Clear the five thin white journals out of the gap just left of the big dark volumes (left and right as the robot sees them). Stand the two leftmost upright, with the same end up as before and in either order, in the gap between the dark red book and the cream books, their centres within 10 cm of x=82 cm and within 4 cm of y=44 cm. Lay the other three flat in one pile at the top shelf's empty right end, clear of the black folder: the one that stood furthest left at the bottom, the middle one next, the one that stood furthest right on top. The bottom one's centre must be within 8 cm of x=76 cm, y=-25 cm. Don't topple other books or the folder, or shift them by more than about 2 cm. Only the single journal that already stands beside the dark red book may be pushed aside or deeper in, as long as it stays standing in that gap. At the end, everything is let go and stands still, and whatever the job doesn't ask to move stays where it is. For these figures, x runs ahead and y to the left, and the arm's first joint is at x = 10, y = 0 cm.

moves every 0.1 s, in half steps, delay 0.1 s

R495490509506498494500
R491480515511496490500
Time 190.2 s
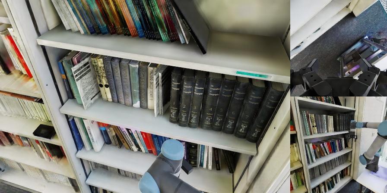C539 R523721359500600501560500420085

R475452537526492476500
R464428555541488464500
R450404575554484453500
R440386587565480443500
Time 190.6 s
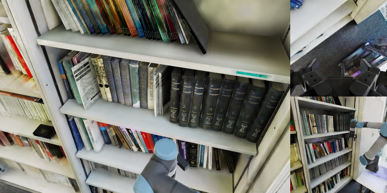C539 R520715364511599513563503422085

R433374595571478440500
R429366597575476438500
R426362598576476436500
R425360600577476435500
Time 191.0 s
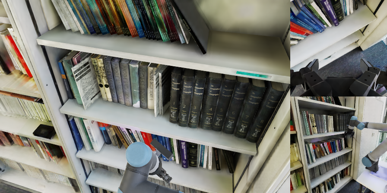C539 R513699377532585542572507431085

R424358599579478436500
R424360599579478436500
R422362598577478435500
R423364596577478435500
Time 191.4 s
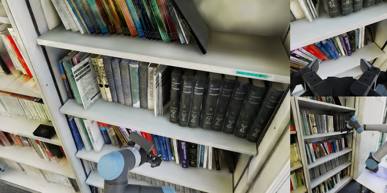C539 R504681390546554570581507441085

R424370590573478437500
R428376585570480439500
R440402569556484450500
R453422554545488460500
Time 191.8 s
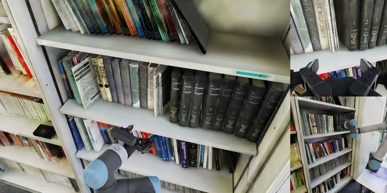C539 R495665401548517586587502451085

R469452535530492474500
R480472521517494484500
R488488512510496492500
R494496506
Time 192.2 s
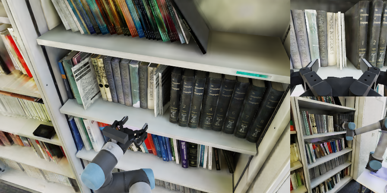C539 R492659405546501589589499454085

R495500504
R498502503
R499504502
hold
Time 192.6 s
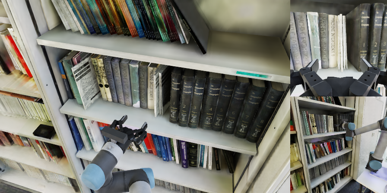C539 R491658405546499589589498454085

hold
hold
hold
R511502513498500499460
R520500529498500499460
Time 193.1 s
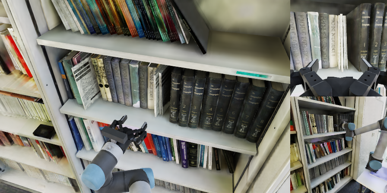C539 R491659406546500589589498454085

R546498567498496499460
R569494603499492497490
R587492630499490497460
R599490645498488496468
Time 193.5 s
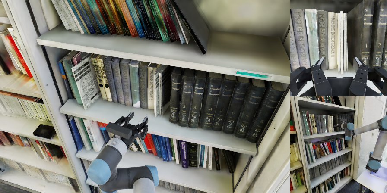C539 R497659414544500590590497456045

R589490634499490497480
R578490618499492497480
R564492599499496497492
R552494588
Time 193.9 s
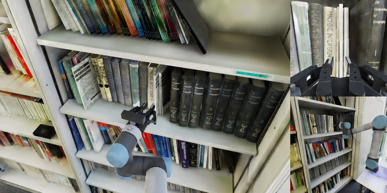C539 R506658429540500592591496460025

R540494576
R534496567
R524496550
R515496533
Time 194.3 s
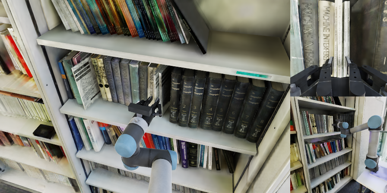C539 R512658439540500592592495460025

R510496518
R505496510
R504496505
R503496502
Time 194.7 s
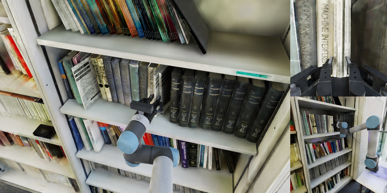C539 R513658441540500592592495460025

hold
hold
hold
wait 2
R498500499500500500475
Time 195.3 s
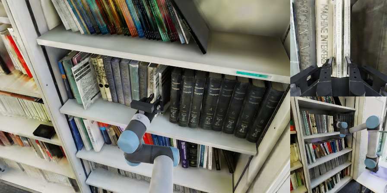C539 R513658441540500592592495460025

R498500499500500500475
R498498499500500500475
hold
R498498499500500500489
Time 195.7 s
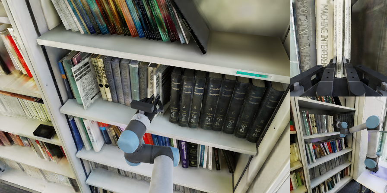C539 R513658441540500592592495460009

R498498499502500501491
R493494484502500501491
R487488471502498501491
R471488436
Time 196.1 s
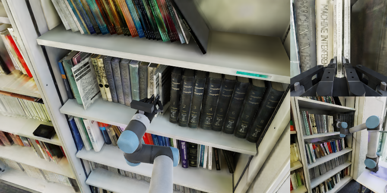C539 R513658441540500592592495460009

R459488402
R443490370
R434492343
R427494327
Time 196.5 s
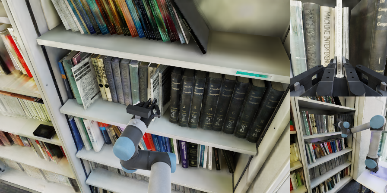C539 R507656429539500592592495461009

R423496318
R421496330
R419496345
R401498389
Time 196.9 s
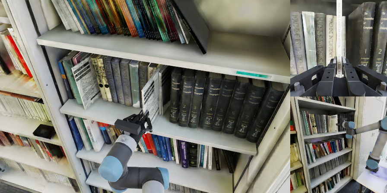C539 R498655408539500592592496461009

R385498430
R354498475498500499491
R328498510
R306496534
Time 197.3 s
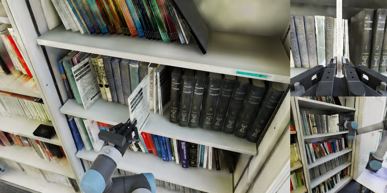C539 R485655401539500592592495461009

R292496547499498497491
R283496553
R279498555
R278498557499496497491
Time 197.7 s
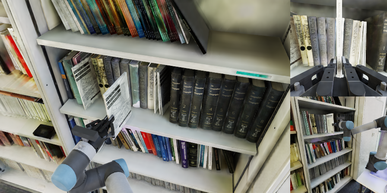C539 R458655407539500592592494461009

R277500559
R284500556
R292500554
R328502545
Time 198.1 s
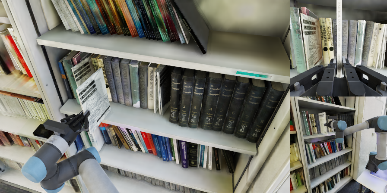C539 R432654413537500593593493463009

R363502536
R408502524
R444504515
R470504510
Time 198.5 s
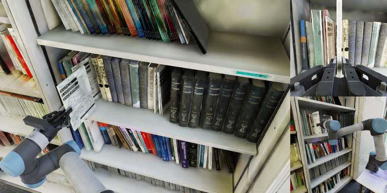C539 R417654417537500593593493463009

R485504505
R492502505
R496502502
R498502503
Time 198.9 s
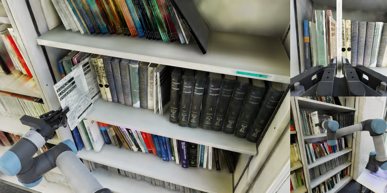C539 R415654418537500593593493463009

hold
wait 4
R501500514
R499502532
R503504560499502497491
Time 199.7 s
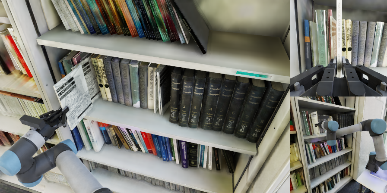C539 R415654419537500593593493463009

R506506583
R515506595
R521506600
R528506601
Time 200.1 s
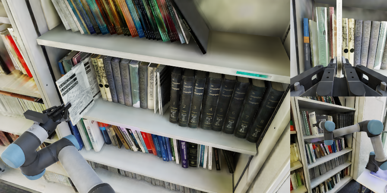C539 R415655427538500593592492462009

R533504600
R534504598
R537504597
R530506581
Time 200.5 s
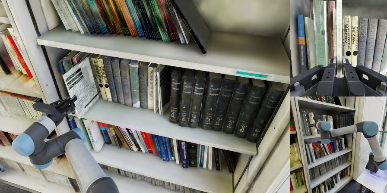C539 R419655440538500592592492462009

R523510563
R515508542
R509506524
R506504513500500500515
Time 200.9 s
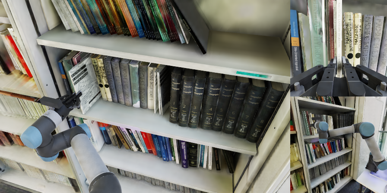C539 R422656447538500592592492462009

R503502507500500500515
R502502504500500500515
R501500503500500500515
R501500503500500500507
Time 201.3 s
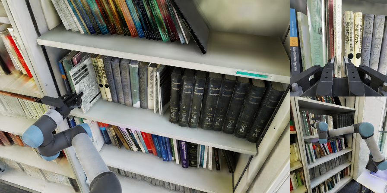C539 R422656448538500592592492462024

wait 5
R493502484
R488502469
R474502435
R463498403
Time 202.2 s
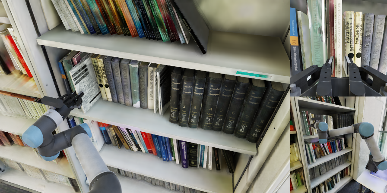C539 R422657447538500592592492462024

R476496385
R492494378
R539494390501502503510
R579496405502504504510
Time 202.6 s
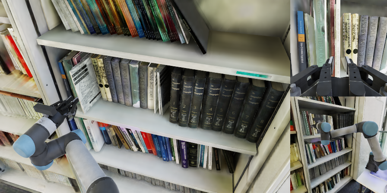C539 R419658436538500592592491462024

R628496421502506504510
R664498431504506505510
R689498439504506505500
R701500442503506507500
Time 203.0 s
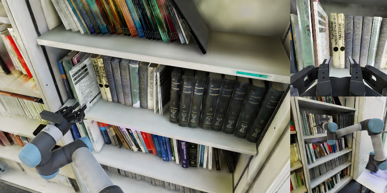C539 R434658426540500592591493460034

R709500445503506507500
R712500444503508507500
R712502444503508507500
R712502444504508505500
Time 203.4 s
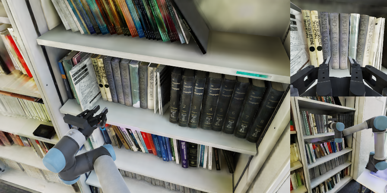C539 R456658421542501591590495458034

R704502446504506505500
R693502449504506505500
R658500456502504504500
R625500464502504504500
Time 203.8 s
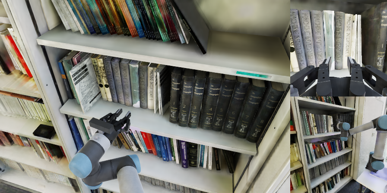C539 R484659415545500589589497455034

R582500473
R549500481
R526498488
R512498491
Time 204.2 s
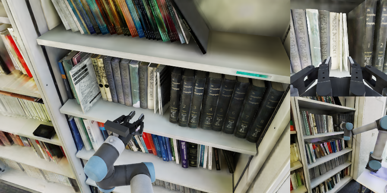C539 R493659412546500589589498454034

R504498493
R501498494
R500498496
hold
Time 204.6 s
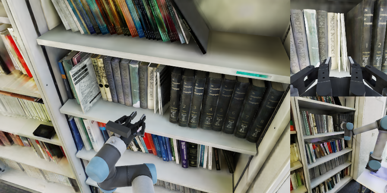C539 R494659411546500589589499454034

hold
hold
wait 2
R505504515500500500484
R511508528500498500484
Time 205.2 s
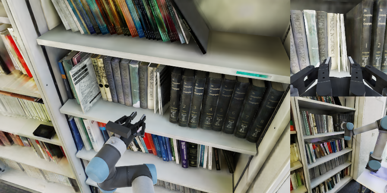C539 R494658411546500589589499454034

R532518564500496500484
R548526595499494497490
R565534624499494497500
R577538643499494497500
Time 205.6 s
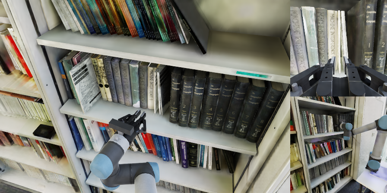C539 R497660417545500589589499455018

R572534635499494497500
R566530622
R554522603
R547514589
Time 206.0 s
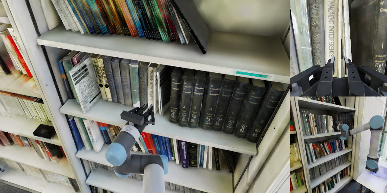C539 R506665434543500590590498457018

R539510575
R534506567
R525504548
R517502534
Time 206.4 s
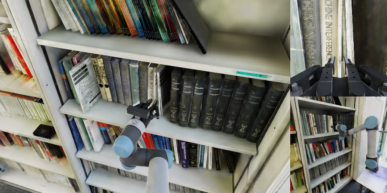C539 R510666443542500591591498458018

R509502520
R505502510
R503502507
R503502507
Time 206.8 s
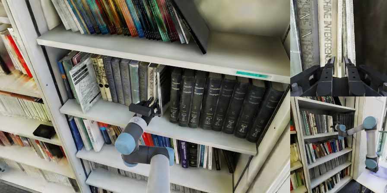C539 R511665445542500591591498458018

R502502504
R502502504
hold
hold
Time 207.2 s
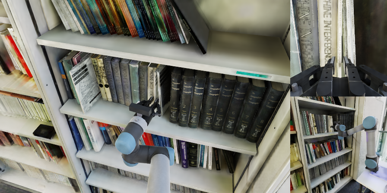C539 R512666445542500591591497458018

hold
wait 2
R498498499500498500482
R498498499500498500482
R498498499500500500482
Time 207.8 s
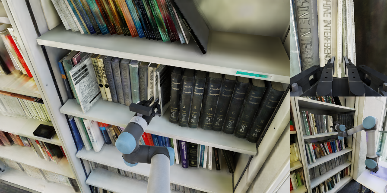C539 R512666446542500591591497458018

hold
R499498497500500500494
R499498497500500500494
R493492484500500500494
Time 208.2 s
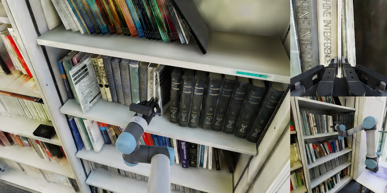C539 R512666446542500591591497458007

R487488471
R472488438
R457488409
R442490376
R430492352
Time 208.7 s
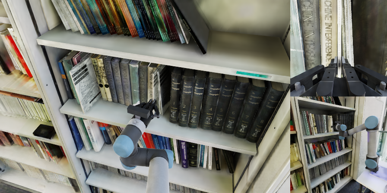C539 R508665438542500591591497458007

R424492337
R420494327
R418494331
R418496338
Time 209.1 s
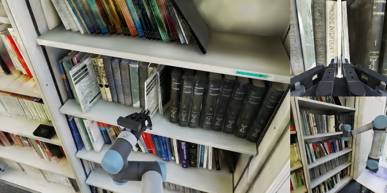C539 R499664418542500591591497458007

R405496375
R393496407
R363496452499498497494
R337496487
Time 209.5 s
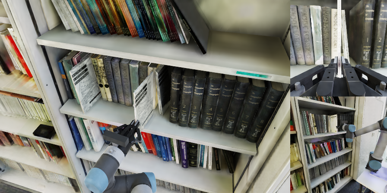C539 R489664405542500591591497458007

R314496513499496497494
R297496529499496497494
R288496537499496497494
R284496540499496495494
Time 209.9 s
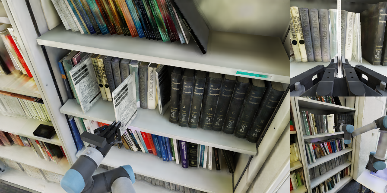C539 R465663406541500591591496459007

R280496542499496495494
R280498542499496495494
R288498540
R297500538
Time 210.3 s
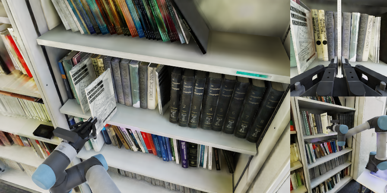C539 R442662410540500592592493461007

R333502532499498497494
R365502526
R411502516
R444502511
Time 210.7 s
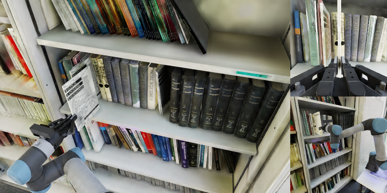C539 R420662415539500592592492461007

R470502507
R484502504
R491502504
R495502501
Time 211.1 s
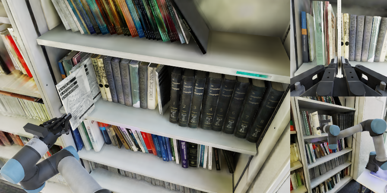C539 R417662415539500592592492462007

R496502502
hold
hold
hold
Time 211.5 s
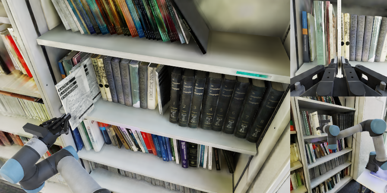C539 R416662416539500592592492462007

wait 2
R502502515
R502502532
R504504559
R507506581
R516506594
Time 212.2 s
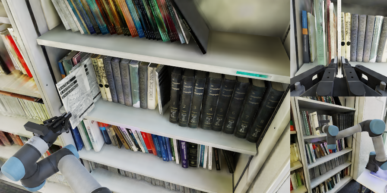C539 R416663420538500592592492462007

R521506600
R529506599
R533506600
R535504596
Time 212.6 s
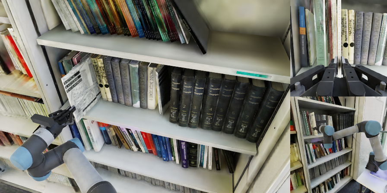C539 R419663432538500592592492462007

R537504597
R529506579
R524510561
R516508540
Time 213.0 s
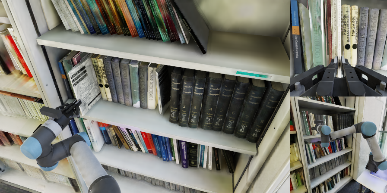C539 R422664441538500592592492462007

R510506525
R508504514498500499518
R505504508498500499518
R504502505498500499518
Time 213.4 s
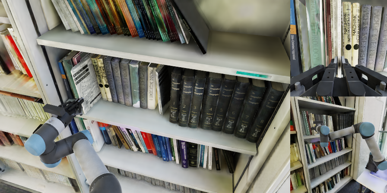C539 R423664444538500592592492462007

R502502504498500499518
R502502501500500500507
hold
hold
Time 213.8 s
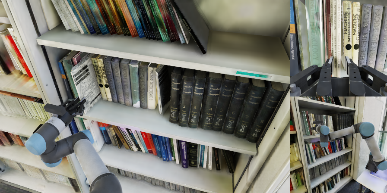C539 R424665445538500592592492462024

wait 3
R492502486
R487502471
R475500438
R464498405
R474492388
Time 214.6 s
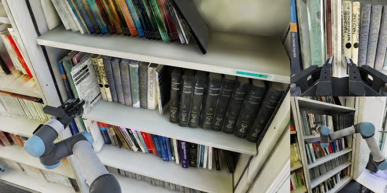C539 R422666441538500592592491462024

R489490383
R535486397500504500509
R574482414502506501509
R623480432502508501509
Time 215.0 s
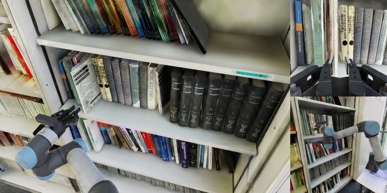C539 R421666430539500592592491461024

R660478445501510503509
R688476453501510503500
R702476456501512503500
R710476459502512501500
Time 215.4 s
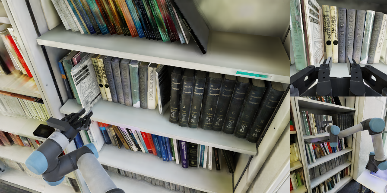C539 R441664422543501590590492457033

R712476460503512502500
R713478461503512502500
R713478461503512502500
R703478462502510501500
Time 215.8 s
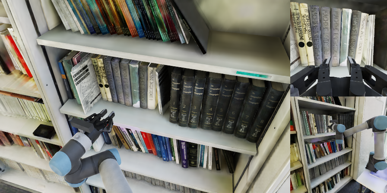C539 R464662419547500588588492453033

R692480465502510501500
R657482469502508501500
R625484475502506501500
R581488482
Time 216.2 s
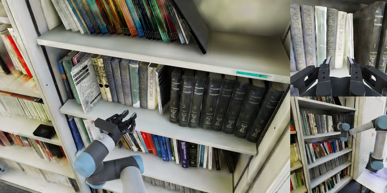C539 R487660415551500586586493450033

R549490488
R526492492
R513494494
R506494494
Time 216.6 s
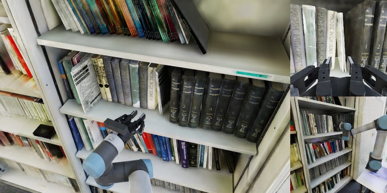C539 R495659414552500586585493448033

R502496497
R499496497
hold
hold
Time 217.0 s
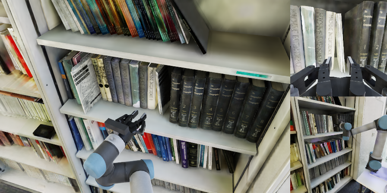C539 R495659413552500586585493448033

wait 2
R509508512
R519514526498498499500
R548534560498494496500
R573550591496490495500
R595566616495488492500
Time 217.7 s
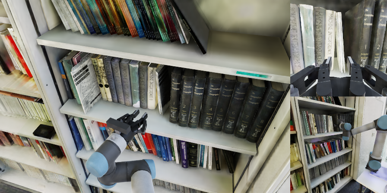C539 R498660417550500586586493450033

R609576632495486492500
R602568625495488492500
R590556611497490493500
R573538596498494496500
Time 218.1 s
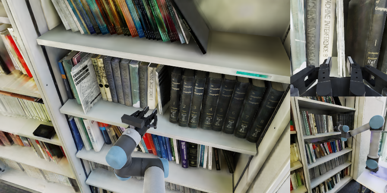C539 R510669432546500589588489455033

R560526586
R549516577
R541510572
R529506553
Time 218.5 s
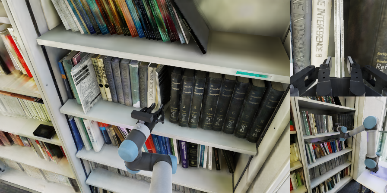C539 R517671442544500590589488456033

R520506536
R513504522
R507504511
R505504508
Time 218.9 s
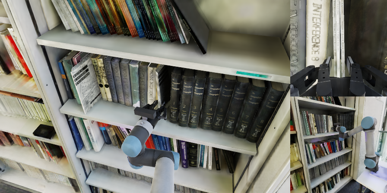C539 R519671445544500590589488456033

R503504507
R504504505
R502504504
hold
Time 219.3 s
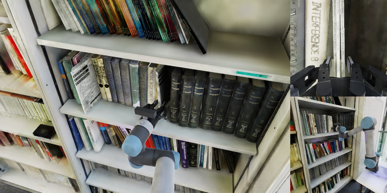C539 R519672446544500590589488456033

hold
hold
hold
hold
R499498497500500500467
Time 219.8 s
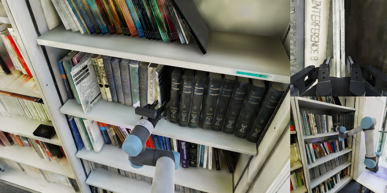C539 R519672446544500590589488456033

R499498497500500500467
R498498499500500500467
hold
R498498499500500500481
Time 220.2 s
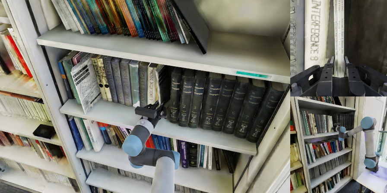C539 R519672446544500590589488456016

R498498499500500500484
R494492487500500500484
R488488477500500500484
R479488457
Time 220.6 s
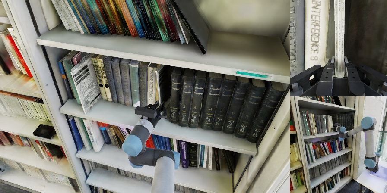C539 R519672446544501590589488456016

R471488440
R470494437
R473498441
R479498457501500498514
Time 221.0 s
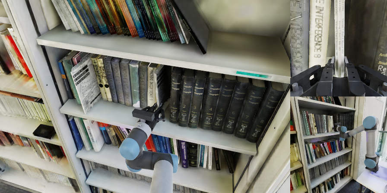C539 R516671440544501590589488456016

R487498471501500498512
R492496483501500498512
R496496491503500499512
R500482504502500501506
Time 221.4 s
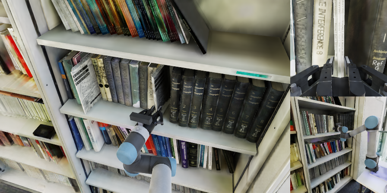C539 R514671436544501590589487456028

R504468516
R506448532
R511430544
R511424547
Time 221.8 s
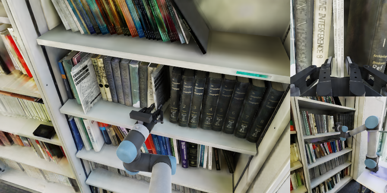C539 R515667438544500590589488456028

R513426548
R512448538
R508468529
R507484519
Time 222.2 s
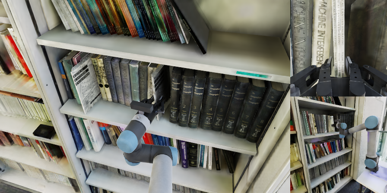C539 R516658442544500590589488456028

R506496513
R505502510
R504504509
R504504509
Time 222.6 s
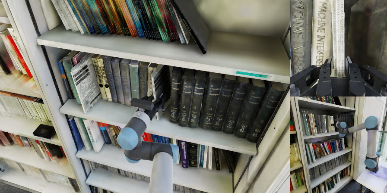C539 R516657443544500590589488456028

R503504507
R502504504
hold
hold
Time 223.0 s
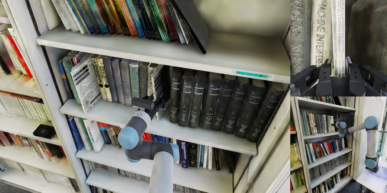C539 R516658444544500590589488456028

hold
hold
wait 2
R499498497501500498472
R498500499501500498472
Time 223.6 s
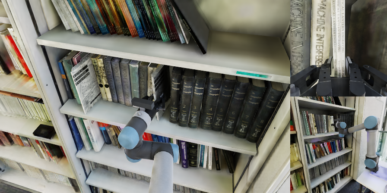C539 R516658444544500590589488456028

R498498499500500500472
hold
R498500499500500500484
R498500499500500500484
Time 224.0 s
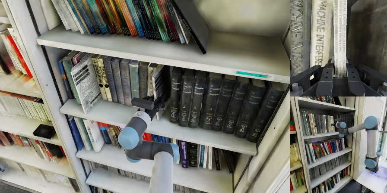C539 R516657444545500590589488456016

R498500499500500500484
hold
R492494486
R484490472
R467488435
R453486401
R435484365
R423484338
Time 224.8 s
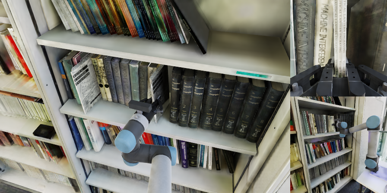C539 R512657436544501590589488456016

R415484320
R410484309
R418478307502498497490
R425472307502496492490
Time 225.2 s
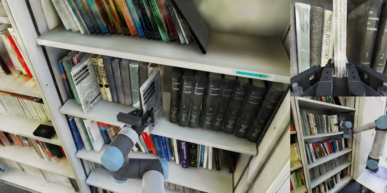C539 R501656415544501590589488456016

R460450312503496480490
R492432317504496470490
R532410328505502456490
R562394336506508448490
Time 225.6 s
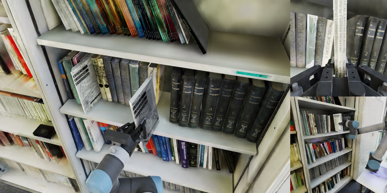C539 R497651395543497590589482457016

R590378356504516439490
R608368369503524434490
R622360387498532431490
R632354402494538429490
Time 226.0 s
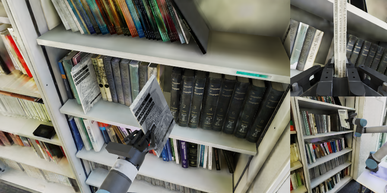C539 R509636376546484587577459451016

R638350420487544424490
R642346432481548423490
R647344447473550421490
R650342458466552421490
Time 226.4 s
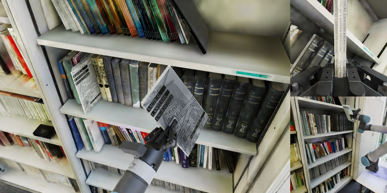C539 R526619368555474579551436443016

R654346474458548423490
R657350488451542426490
R663360513440530433490
R668372532431520440490
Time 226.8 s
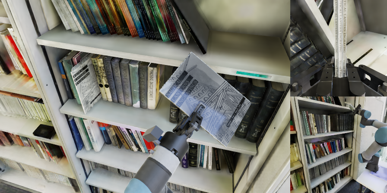C539 R545601366561469573517415450016

R659392550431504451490
R649410563434490462490
R633430569443476475490
R620444575449464483490
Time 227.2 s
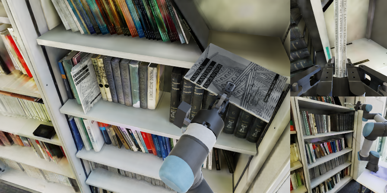C539 R564589372556480580499403477016

R613464580459456491490
R606480583463450496490
R590496576472454500490
R577506566478460501490
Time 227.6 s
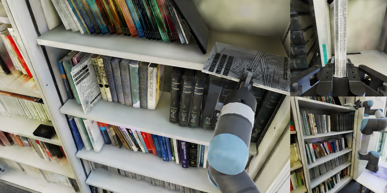C539 R577586383540495592499400494016

R552506546487472502490
R533504527493482500490
R518500513497490501490
R509498505
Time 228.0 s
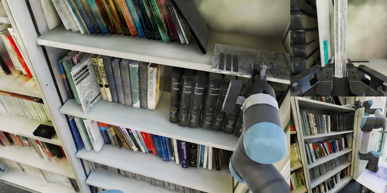C539 R583587388529500596501400500016

R503496502
R503496499
R501494498
R501496498
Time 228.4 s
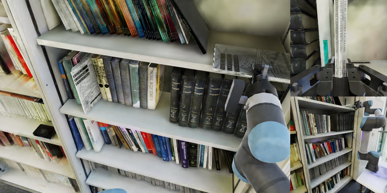C539 R584587389528500596501400500016

hold
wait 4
R500506500
R500512500
R500518500
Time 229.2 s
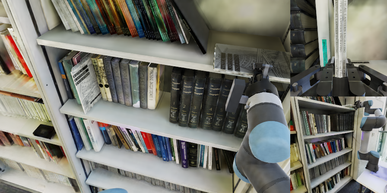C539 R584587388528500596501400500016

R501522498
R500518500
R498512499
R498508499500500500514
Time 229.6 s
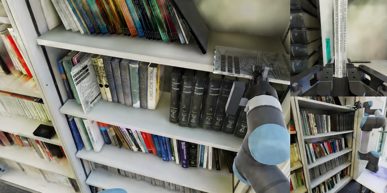C539 R584589388528500596501400500016

R498504499500500500514
R497502498500500500514
R496502500500500500514
R497502501500500500508
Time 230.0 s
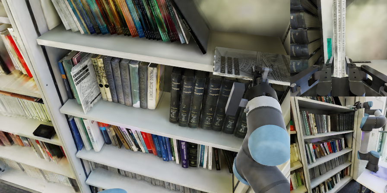C539 R584590388528500596500400500026

R498502499
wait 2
R497500486
R492500471
R483500443
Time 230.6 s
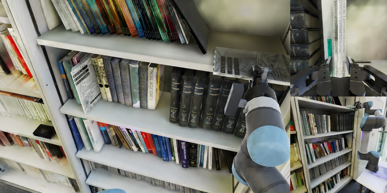C539 R584590388528500596500400500030

R477500418
R476500413
R475500417
R482500440500500500471
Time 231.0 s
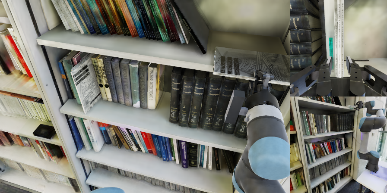C539 R581590379528500596500400500030

R488500462500500500471
R494500480500500500471
R499500490
R503500507500500500485
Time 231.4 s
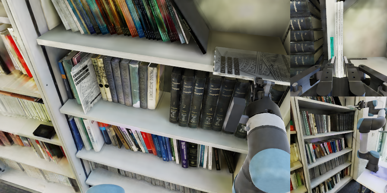C539 R580590374528500596500400500009

R507500519
R511500535
R516500547
R520498556
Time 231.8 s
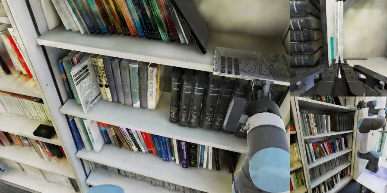C539 R580590375528500596500400500002

R521498562
R520498564
R522500565
R519500561
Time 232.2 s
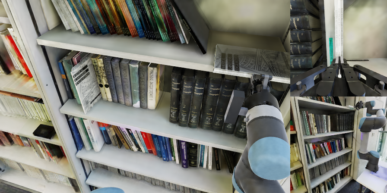C539 R582590381528500596500400500002

R519500558
R513500543
R511500532
R506500520
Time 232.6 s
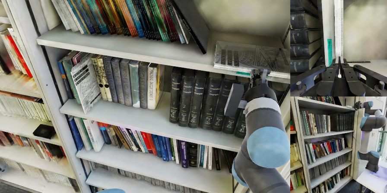C539 R584590388528500596500400500002

R506500513
R505500508
R505500508
R504500505
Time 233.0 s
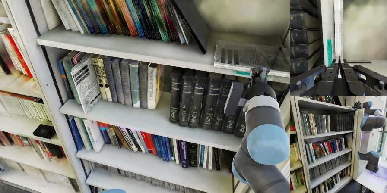C539 R584590389528500596500400500002

R502500504
hold
hold
hold
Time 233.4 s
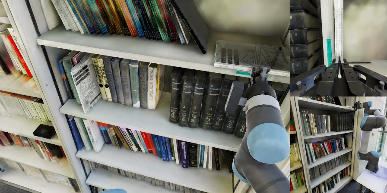C539 R585590390528500596500400500002

hold
R497500486
R494500475
R484500448
R476500427
R469500404500500500540
R463500388500500500540
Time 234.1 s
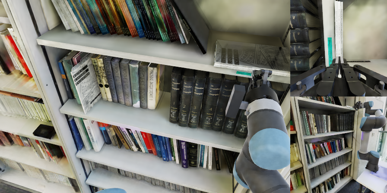C539 R584590385528500596500400500002

R465500399500500500540
R469500413500500500540
R477500442500500500540
R484500465500500500531
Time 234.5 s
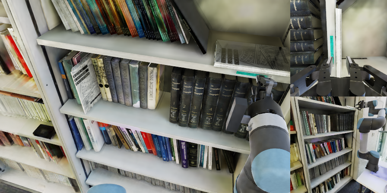C539 R580590372528500596500400500042

R490500482500500500518
R494502491500500500518
R495502497500500500506
hold
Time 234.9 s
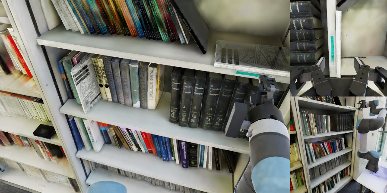C539 R579590369528500596500400500060

hold
hold
hold
hold
hold
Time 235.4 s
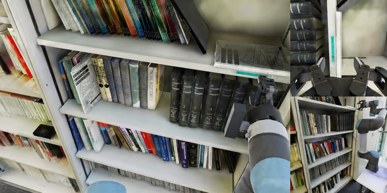C539 R578590369528500596500400500060

hold
hold
hold
hold
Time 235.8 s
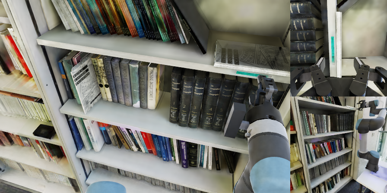C539 R578590369528500596500400500060

hold
hold
hold
hold
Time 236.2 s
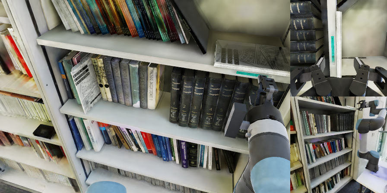C539 R579590369528500596500400500060

hold
hold
hold
hold
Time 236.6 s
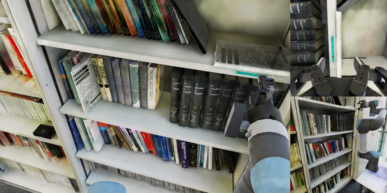C539 R578590369528500596500400500060

hold
hold
hold
hold
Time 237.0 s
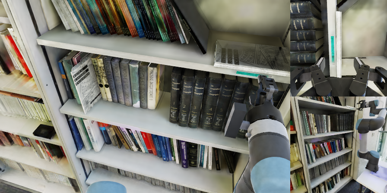C539 R578590369528500596500400500060

done
